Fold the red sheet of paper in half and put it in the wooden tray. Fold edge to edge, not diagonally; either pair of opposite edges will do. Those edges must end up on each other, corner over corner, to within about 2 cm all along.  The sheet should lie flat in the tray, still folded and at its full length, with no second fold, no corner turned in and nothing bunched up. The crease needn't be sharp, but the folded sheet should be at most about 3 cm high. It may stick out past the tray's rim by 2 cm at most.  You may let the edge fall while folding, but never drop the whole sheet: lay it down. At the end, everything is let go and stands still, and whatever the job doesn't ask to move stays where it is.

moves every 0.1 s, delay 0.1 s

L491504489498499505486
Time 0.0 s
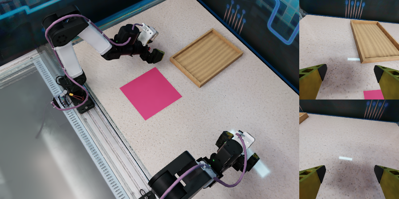C560 R585772361568546557567494426093 L509771475579547540550489414093

L482509477497498509486
L479509474497498511492
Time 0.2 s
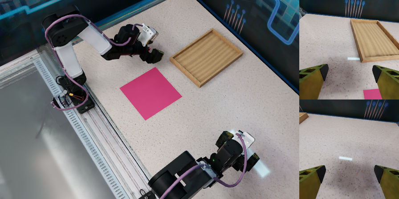C560 R585772361568546557567494426093 L509771474579547540550489414087

L473512472496497513485
L469516473495495515485
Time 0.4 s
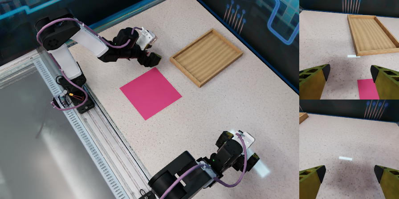C560 R585772361568546557567494426093 L507771468577552538549490414077

L469519475495495515492
L467520474495494516485
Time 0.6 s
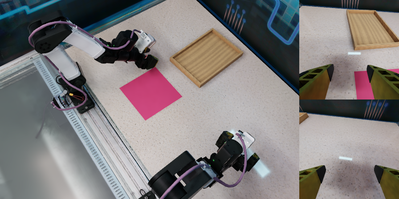C560 R585772361568546557567494426093 L503772463574556537550492414066

L467521476495493517485
L467520477495493516492
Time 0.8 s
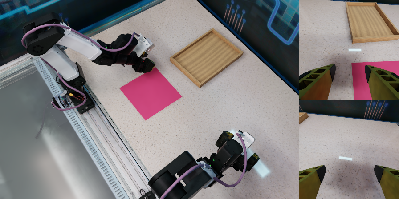C560 R585772361568546557567494426093 L500774458570562536551493414056

L473516487497493513500
L475514491497493511485
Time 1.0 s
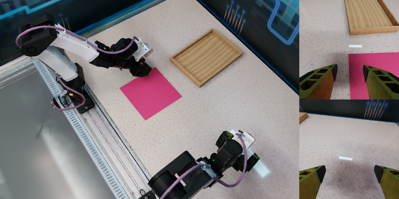C560 R585772361568546557567494426093 L497776454566567535552494415052

L477512492498494510485
L480508491498495508492
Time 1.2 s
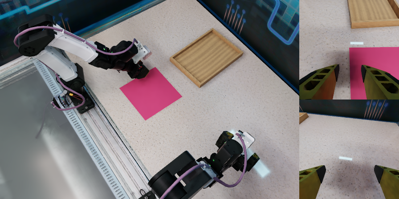C560 R585772361568546557567494426093 L495778453562570535553495416045

L482506492499496507500
L484506494499496506500
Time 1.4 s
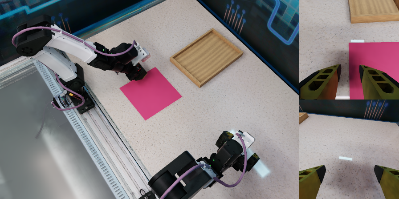C560 R585772361568546557567494426093 L492779450559573535554496416038

L486505495500496506500
L487504496500496505500
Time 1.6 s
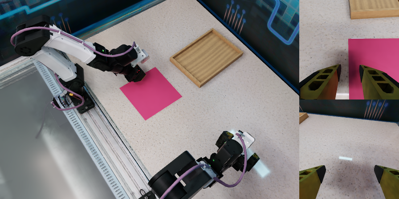C560 R585772361568546557567494426093 L491780449557575534555497416038

L488502497500496505500
L489501497500496504500
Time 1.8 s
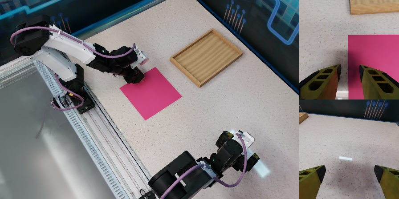C560 R585772361568546557567494426093 L490781447555576534555498416038

L492499499501496503500
L494497501501497502500
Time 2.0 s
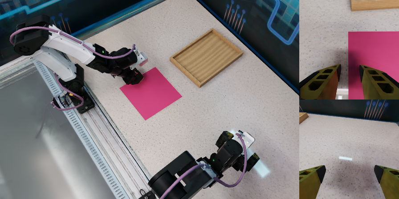C560 R585772361568546557567494426093 L488782447553578534555498417038

L496496503501497501500
L498495504501497500500
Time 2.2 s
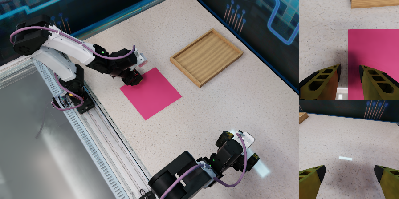C560 R585772361568546557567494426093 L487782446552579534556499417038

L499495504502497499500
L499494503
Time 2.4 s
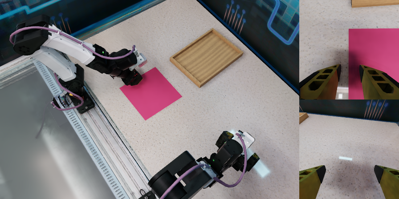C560 R585772361568546557567494426093 L487782446551579534556499417038

L499495503
L500496502
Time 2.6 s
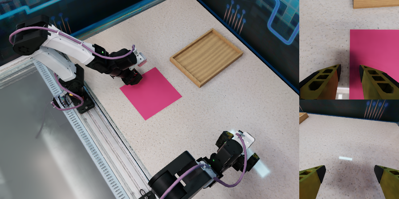C560 R585772361568546557567494426093 L487782447551578536557500418038

L501498501
L501498500
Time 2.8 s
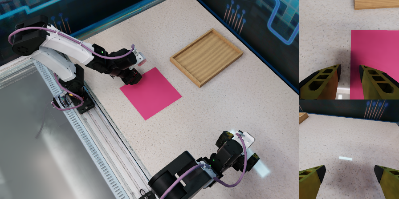C560 R585772361568546557567494426093 L487781447551578537558500419038

L502498500
L502499500
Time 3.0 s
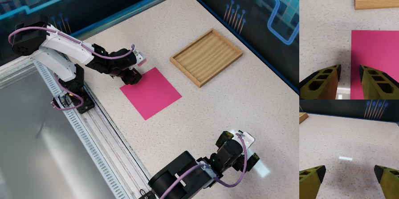C560 R585772361568546557567494426093 L487781447551578537558500419038

hold
hold
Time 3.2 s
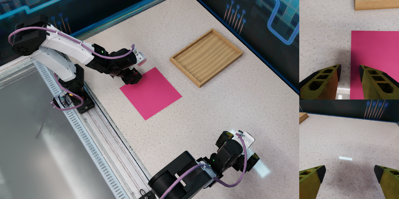C560 R585772361568546557567494426093 L487781447551578537558500419038

hold
L500503498499501500500
L500505497
L500506497499502500500
L500509496
L499512496
L499513496
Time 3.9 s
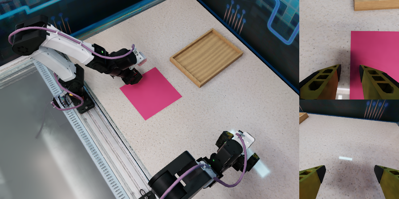C560 R585772361568546557567494426093 L487781447552577537558500419038

L497516497
L496517497
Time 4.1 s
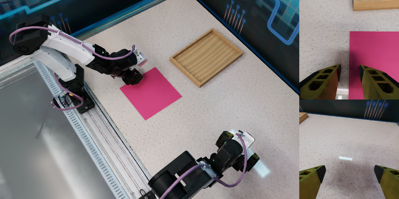C560 R585772361568546557567494426093 L488781447552577537558500418038

L496516498
L496516498
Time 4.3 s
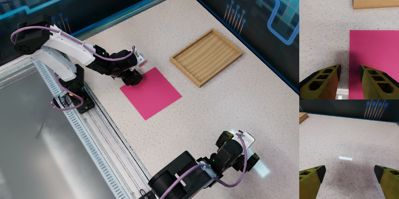C560 R585772361568546557567494426093 L488783447552577536558500418038

L497516498
L496515498
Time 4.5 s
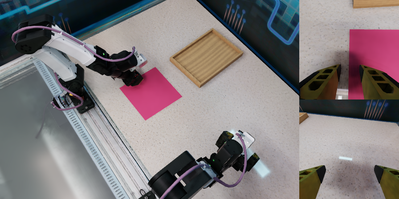C560 R585772361568546557567494426093 L488784447552577536558500418038

L496515498
L496516498
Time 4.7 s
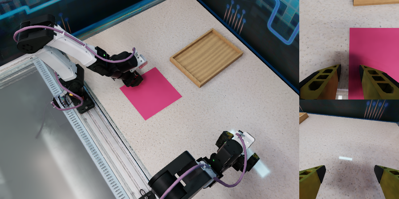C560 R585772361568546557567494426093 L488785447552577536558500418038

L495515498
L495516497
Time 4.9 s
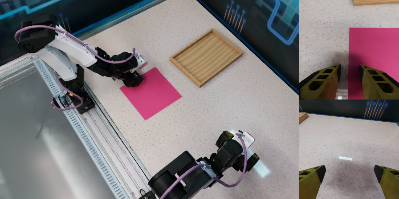C560 R585772361568546557567494426093 L488786447552577536558500418038

L495516498
L494516498
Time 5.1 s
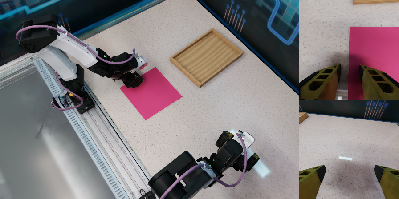C560 R585772361568546557567494426093 L488786447553577537558500418038

L500500500500500500500
L500500500500500500500
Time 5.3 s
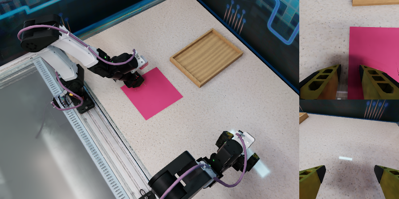C560 R585772361568546557567494426093 L489786447554576537558499418038

hold
hold
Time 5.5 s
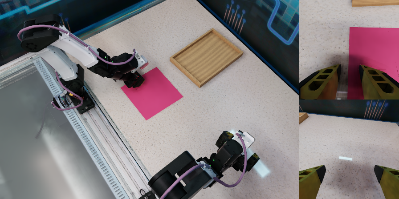C560 R585772361568546557567494426093 L489786447554576537558499418038

L499503500500500500485
L499505500500500500485
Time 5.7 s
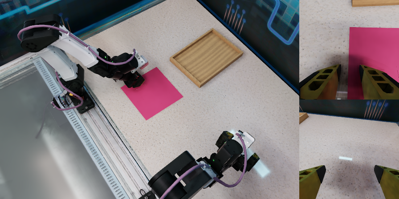C560 R585772361568546557567494426093 L489786447554576537558499418038

L498506500500500501470
L498506500500500501477
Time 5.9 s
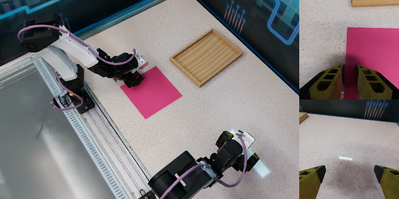C560 R585772361568546557567494426093 L490786447554576537558499418016

L498506499500500501492
L498506499500500501493
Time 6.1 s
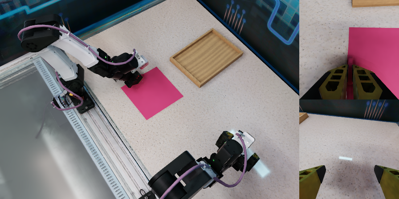C560 R585772361568546557567494426093 L490786447554576537558499418008

L498505500500500501493
L499490498
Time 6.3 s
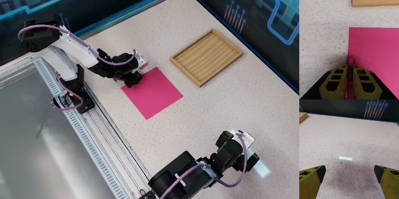C560 R585772361568546557567494426093 L490786447554576537558499418008

L500475497
L501454496
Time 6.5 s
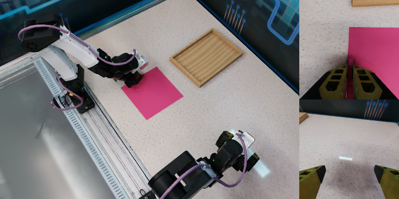C560 R585772361568546557567494426093 L490785446554576537558499418008

L501439496
L496437495500499503493
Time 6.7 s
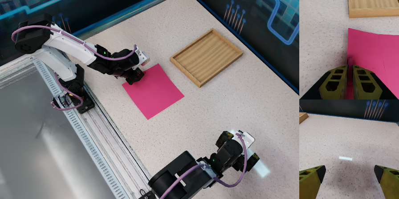C560 R585772361568546557567494426093 L492779446556575537557498418008

L489443495500499507493
L484470497500499509493
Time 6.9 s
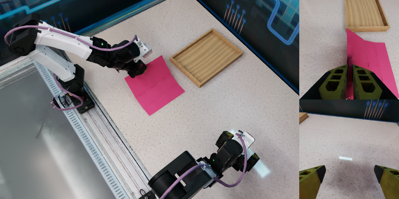C560 R585772361568546557567494426093 L495763445560571536557494418008

L481492500500499510493
L481507501500499509493
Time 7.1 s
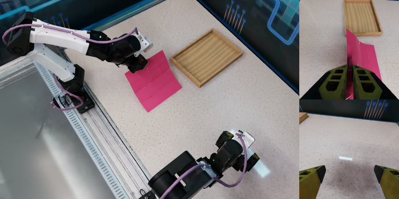C560 R585772361568546557567494426093 L496756444560571536557494418008

L486506501500499507493
L491502501500499503493
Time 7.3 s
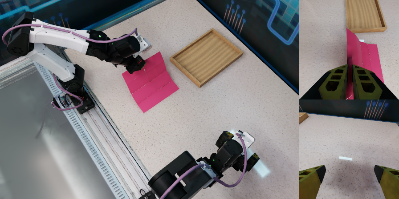C560 R585772361568546557567494426093 L493758444555575536557498418008

L494500501
L496498501
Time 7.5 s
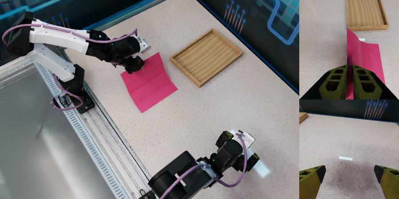C560 R585772361568546557567494426093 L492759444554576537557499418008

L498498501
L499498501
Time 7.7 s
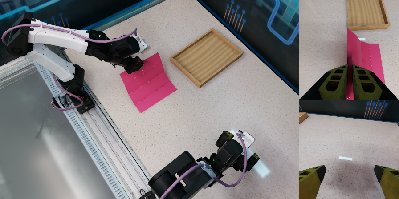C560 R585772361568546557567494426093 L491759444553576537557499418008

hold
hold
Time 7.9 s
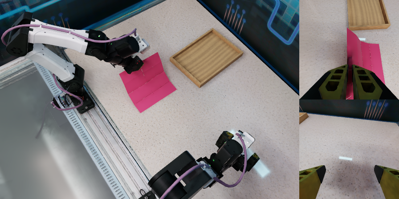C560 R585772361568546557567494426093 L491758444553576537558499418008

hold
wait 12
L507477502500499500493
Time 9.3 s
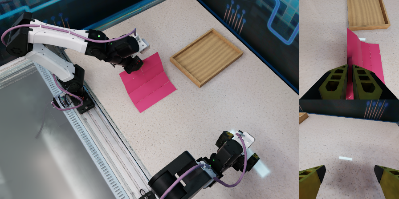C560 R585772361568546557567494426093 L491758444553576537558499418008

L512455504500498500493
L516438506500496501493
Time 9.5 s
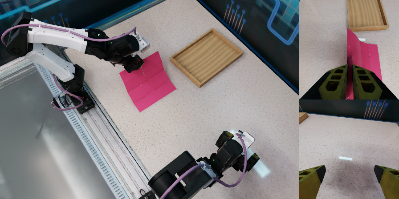C560 R585772361568546557567494426093 L492753444555575537558498418008

L512443508500495505493
L510460513500495509493
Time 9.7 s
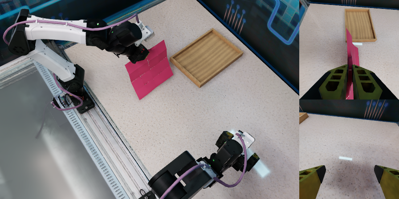C560 R585772361568546557567494426093 L497742444559572537558495418008

L511472517500495511493
L517491522500496511493
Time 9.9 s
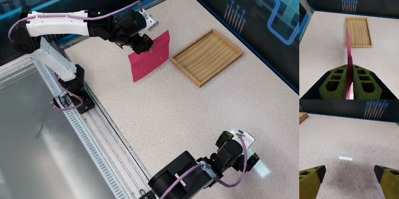C560 R585772361568546557567494426093 L501728447559571539560494420008

L523502524499499511493
L524511523499501510493
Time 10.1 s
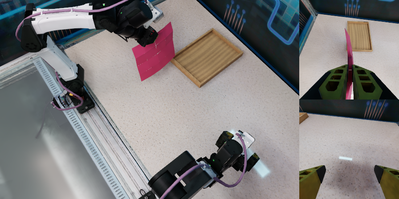C560 R585772361568546557567494426093 L505724451556572542564495423008

L529513521499503508493
L533512520498504506493
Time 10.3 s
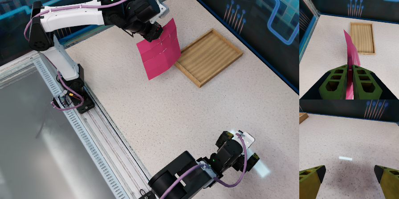C560 R585772361568546557567494426093 L508724454553573543565497424008

L538511522498504504493
L530510515498505503493
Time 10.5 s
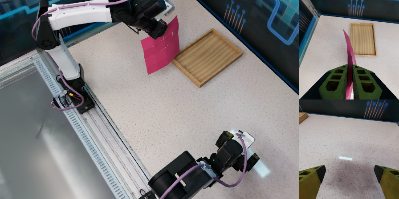C560 R585772361568546557567494426093 L513724459550575543566499425008

L532509515499505502493
L536507517499505501493
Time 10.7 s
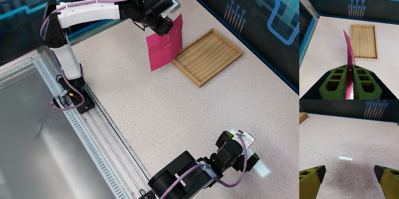C560 R585772361568546557567494426093 L517725462549575543566500425008

L543507523499504501493
L533511518498504501493
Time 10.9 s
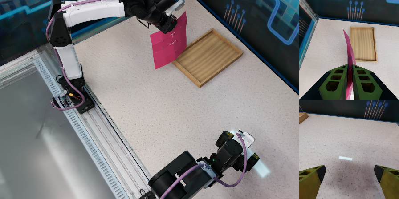C560 R585772361568546557567494426093 L521724464550575543565500424008

L533512517498504501493
L535510518498504501493
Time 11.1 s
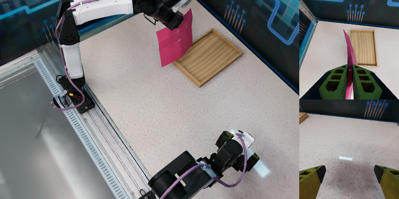C560 R585772361568546557567494426093 L527724468550575543566500425008

L543508524498504501493
L531514517498504503493
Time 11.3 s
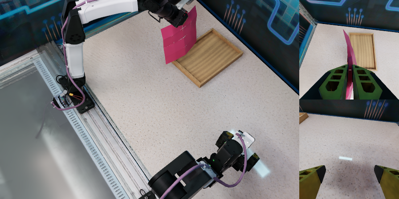C560 R585772361568546557567494426093 L531723470551574543565499424008

L527519517497504504493
L527519518497504505493
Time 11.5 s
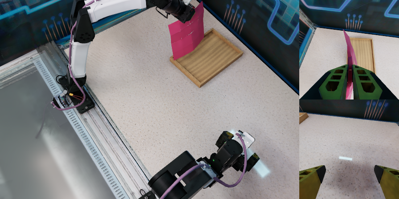C560 R585772361568546557567494426093 L538723475552573544565499424008

L530517519497504504493
L529525520497504506493
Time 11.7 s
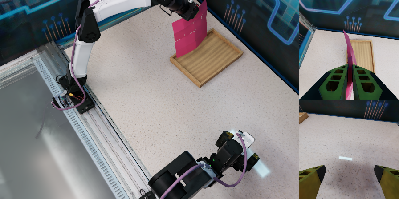C560 R585772361568546557567494426093 L541722477553573544565498424008

L527531518496504507493
L526540513496504507493
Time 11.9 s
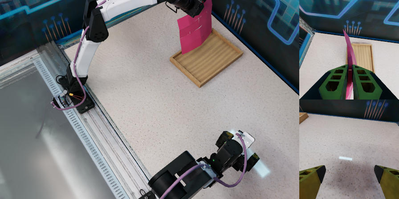C560 R585772361568546557567494426093 L548721482554572544565498424008

L523549508496504507493
L520557498496504507493
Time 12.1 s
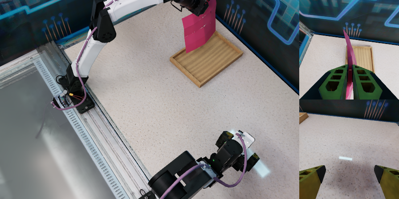C560 R585772361568546557567494426093 L551723484554572544565498424008

L523559491497504505493
L521550490498504503493
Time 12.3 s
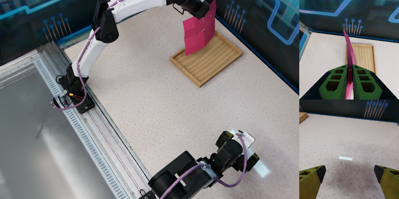C560 R585772361568546557567494426093 L553729485551574543565499424008

L523552486498503503493
L525553483498502502493
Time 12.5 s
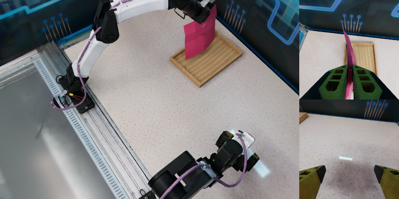C560 R585772361568546557567494426093 L554733484551575542564500424008

L521549486
L519556487
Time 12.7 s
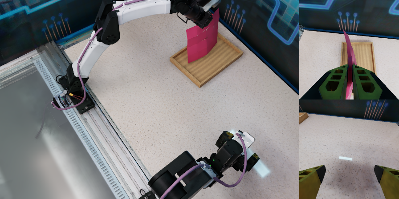C560 R585772361568546557567494426093 L558738480552575541563499422008

L517560488
L514552492
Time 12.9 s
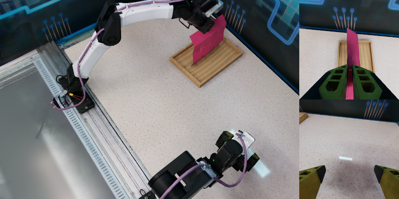C560 R585772361568546557567494426093 L560742478552575541563499422008

L512556494
L509558497
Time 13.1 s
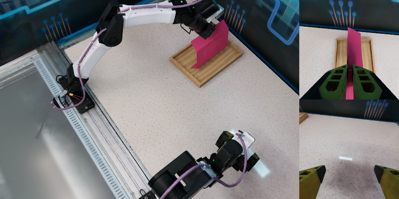C560 R585772361568546557567494426093 L561748476551576541563499422008

L503563503
L500565506
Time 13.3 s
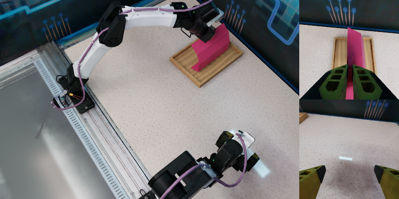C560 R585772361568546557567494426093 L561753476551576541563500422008

L498560510
L498554511
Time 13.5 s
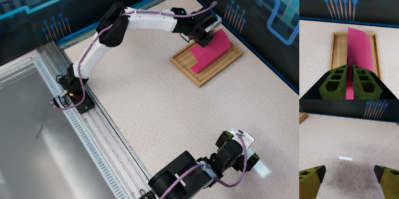C560 R585772361568546557567494426093 L561760476550576541563500423008

L497548513
L498539511
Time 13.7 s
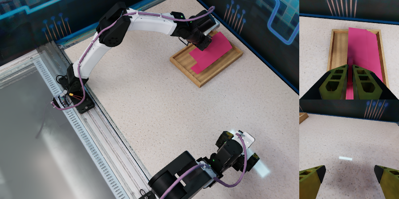C560 R585772361568546557567494426093 L560764476550576541564500423008

L498538509
L498537506499503502493
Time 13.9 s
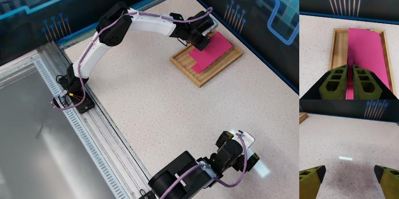C560 R585772361568546557567494426093 L560767479551575542565499424008

L496540504499503503493
L494541504498503504493
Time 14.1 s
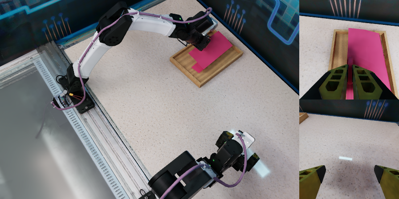C560 R585772361568546557567494426093 L560768480552574543565499424008

L495540503498503504493
L495539503498503504493
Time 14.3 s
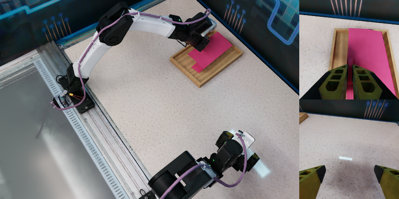C560 R585772361568546557567494426093 L559770481552574543565499424008

L495539502498503504493
L494539502497503504493
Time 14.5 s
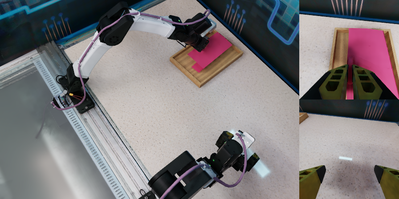C560 R585772361568546557567494426093 L559771481552574543565499424008

L494537501497503504493
L495534500497503504493
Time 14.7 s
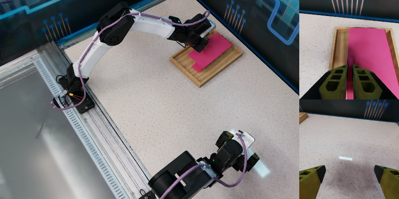C560 R585772361568546557567494426093 L559772482552574544565499424008

L495532500497503504493
L496531499497504504493
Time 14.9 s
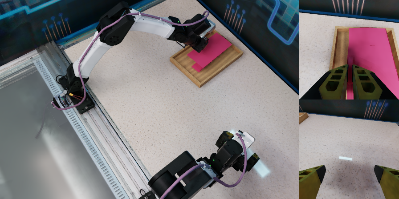C560 R585772361568546557567494426093 L559772482552573544565499424008

L495532499497504505493
L495532498497503505493
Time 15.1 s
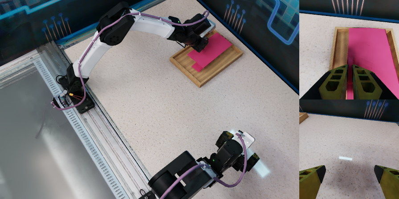C560 R585772361568546557567494426093 L559773482553573543565499424008

L495528498497502505493
L497517498498502503493
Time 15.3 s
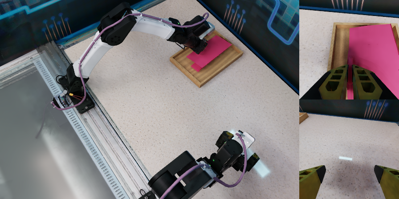C560 R585772361568546557567494426093 L558778482551575542564499423008

L500504499
L501497500
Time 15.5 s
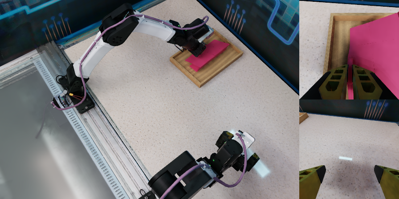C560 R585772361568546557567494426093 L557781482550577540563500422008

L501497501
L500497501
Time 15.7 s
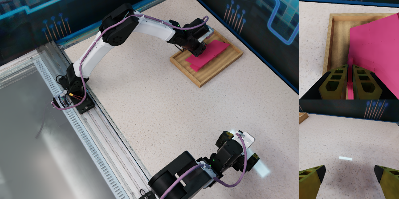C560 R585772361568546557567494426093 L558781482550577540562500422008

L500497500
L499498500
L500498500
L500498500
L500497500
L500497500
L500497500
L500497501
L500497500
L500497500
L500497500
L500498500
L500498500
L503498496
L506498493
L508498491
L507498493
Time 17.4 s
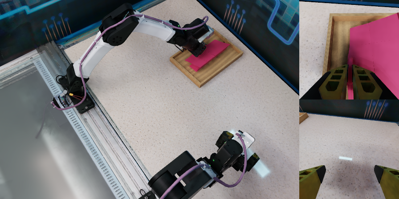C560 R585772361568546557567494426093 L558781482550577540562499422008

L509498492
L509499491
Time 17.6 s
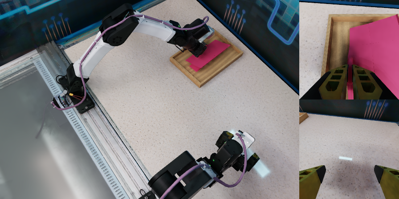C560 R585772361568546557567494426093 L558781481551577539562499422008

L509500490
L508503489
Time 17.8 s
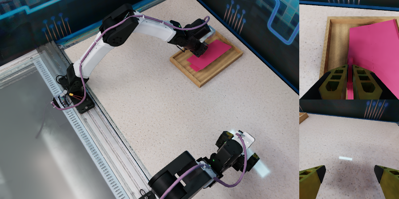C560 R585772361568546557567494426093 L560779480552576540562499422008

L506506491
L504509494
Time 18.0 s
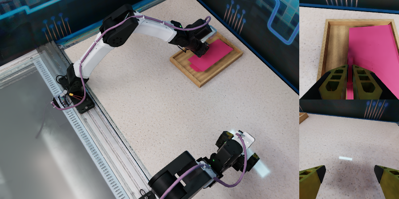C560 R585772361568546557567494426093 L561778479552575540562498421008

L502510496500499503493
L501511497500498503493
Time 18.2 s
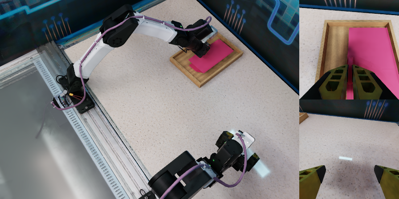C560 R585772361568546557567494426093 L561778478553575540562498421008

L501512497500499503493
L501512496500499503493
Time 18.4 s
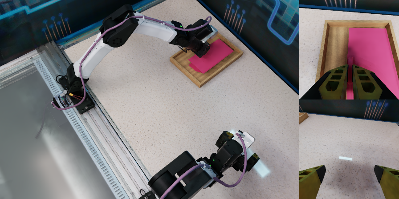C560 R585772361568546557567494426093 L561778478553575540562498422008

L501511496
L500507497
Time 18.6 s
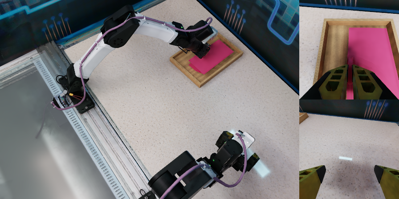C560 R585772361568546557567494426093 L561779478551576540562499422008

hold
hold
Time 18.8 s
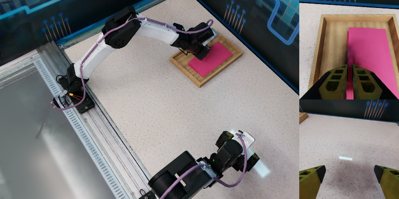C560 R585772361568546557567494426093 L561781477550577540563500422008

L501498501
L501498501
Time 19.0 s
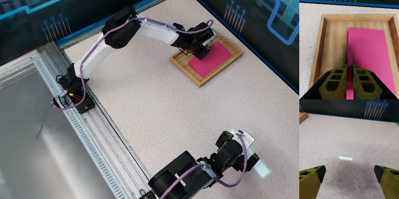C560 R585772361568546557567494426093 L561781477550577540563500422008

hold
hold
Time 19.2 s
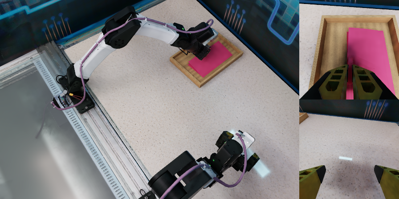C560 R585772361568546557567494426093 L562780477550576540563500422008

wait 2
L499501501500500500525
L499501501500500500525
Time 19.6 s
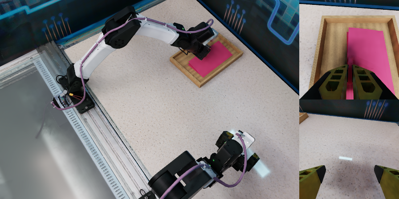C560 R585772361568546557567494426093 L562780477550576541563500422011

L499501500500500500518
hold
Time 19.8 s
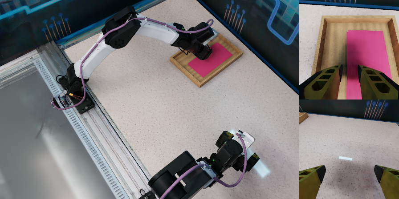C560 R585772361568546557567494426093 L562780477550576541563500422032

hold
hold
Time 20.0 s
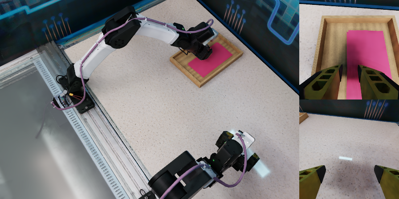C560 R585772361568546557567494426093 L562780477550576541563500422032

L495487496500500500507
L491473492500500500507
L482461487500500500507
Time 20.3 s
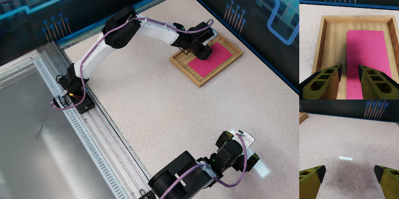C560 R585772361568546557567494426093 L561781477550577540563500422036

L477447481
L472438476
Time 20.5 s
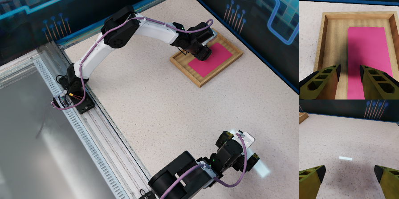C560 R585772361568546557567494426093 L559779476548578540563501422040

L470438474501500497500
L465446473
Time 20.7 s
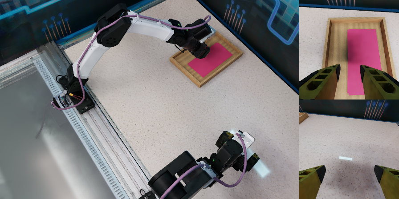C560 R585772361568546557567494426093 L557772473549577540562501422041

L462453473
L470469481
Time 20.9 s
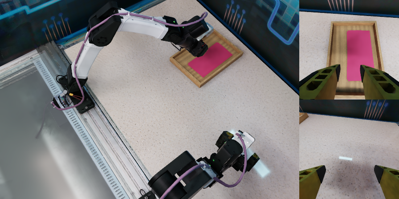C560 R585772361568546557567494426093 L552762468551576540562500421041

L480480490
L488490497
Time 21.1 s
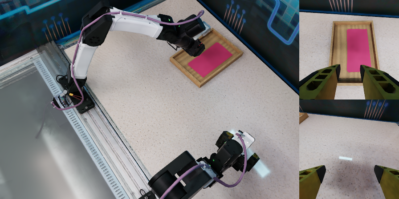C560 R585772361568546557567494426093 L548758465551576540562500421041

L489495499
L491494499
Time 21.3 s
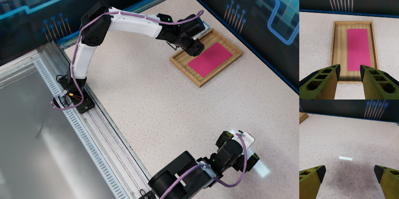C560 R585772361568546557567494426093 L548757464551576540562500422041

L491493499
L493491499
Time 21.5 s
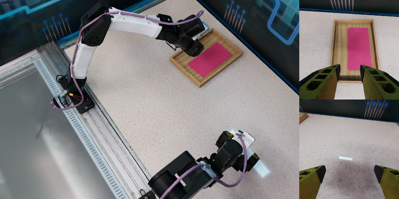C560 R585772361568546557567494426093 L547757464550577540562500422041

L496489499
L499491500
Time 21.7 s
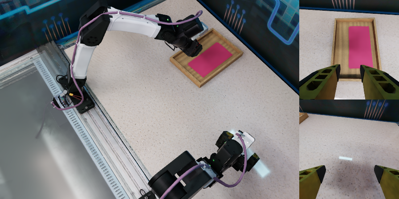C560 R585772361568546557567494426093 L546758464549578540562501422041

L500497500
hold
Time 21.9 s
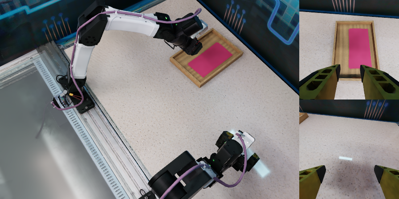C560 R585772361568546557567494426093 L545755464550576541563500422041

L500503499
L501502500
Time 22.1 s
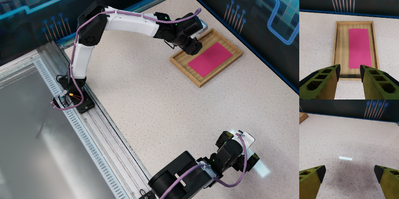C560 R585772361568546557567494426093 L545755464550576541563500422041

L501502500
hold
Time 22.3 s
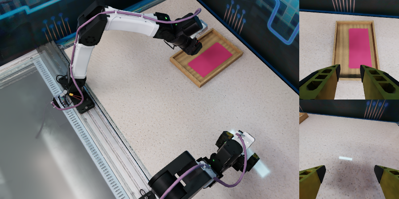C560 R585772361568546557567494426093 L545755464550576541563500422041

hold
hold
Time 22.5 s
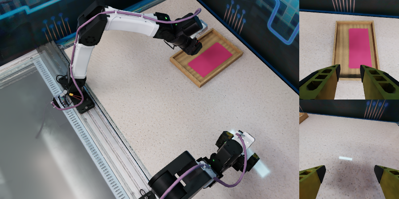C560 R585772361568546557567494426093 L545755464550576541563500422041

hold
hold
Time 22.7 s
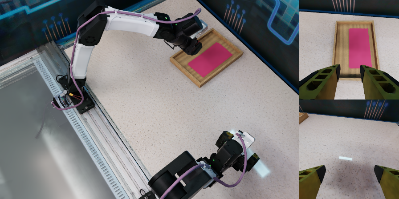C560 R585772361568546557567494426093 L545755464550576541563500422041

hold
hold
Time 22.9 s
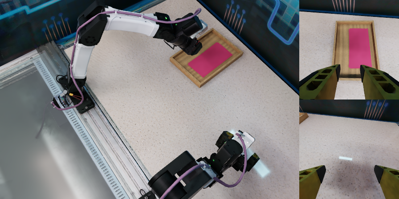C560 R585772361568546557567494426093 L545755464550576541563500422041

hold
hold
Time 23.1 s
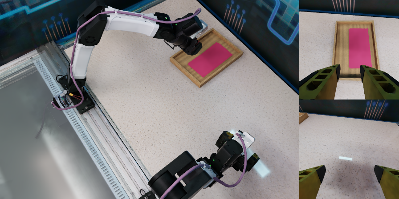C560 R585772361568546557567494426093 L545755464550576541563500422041

done
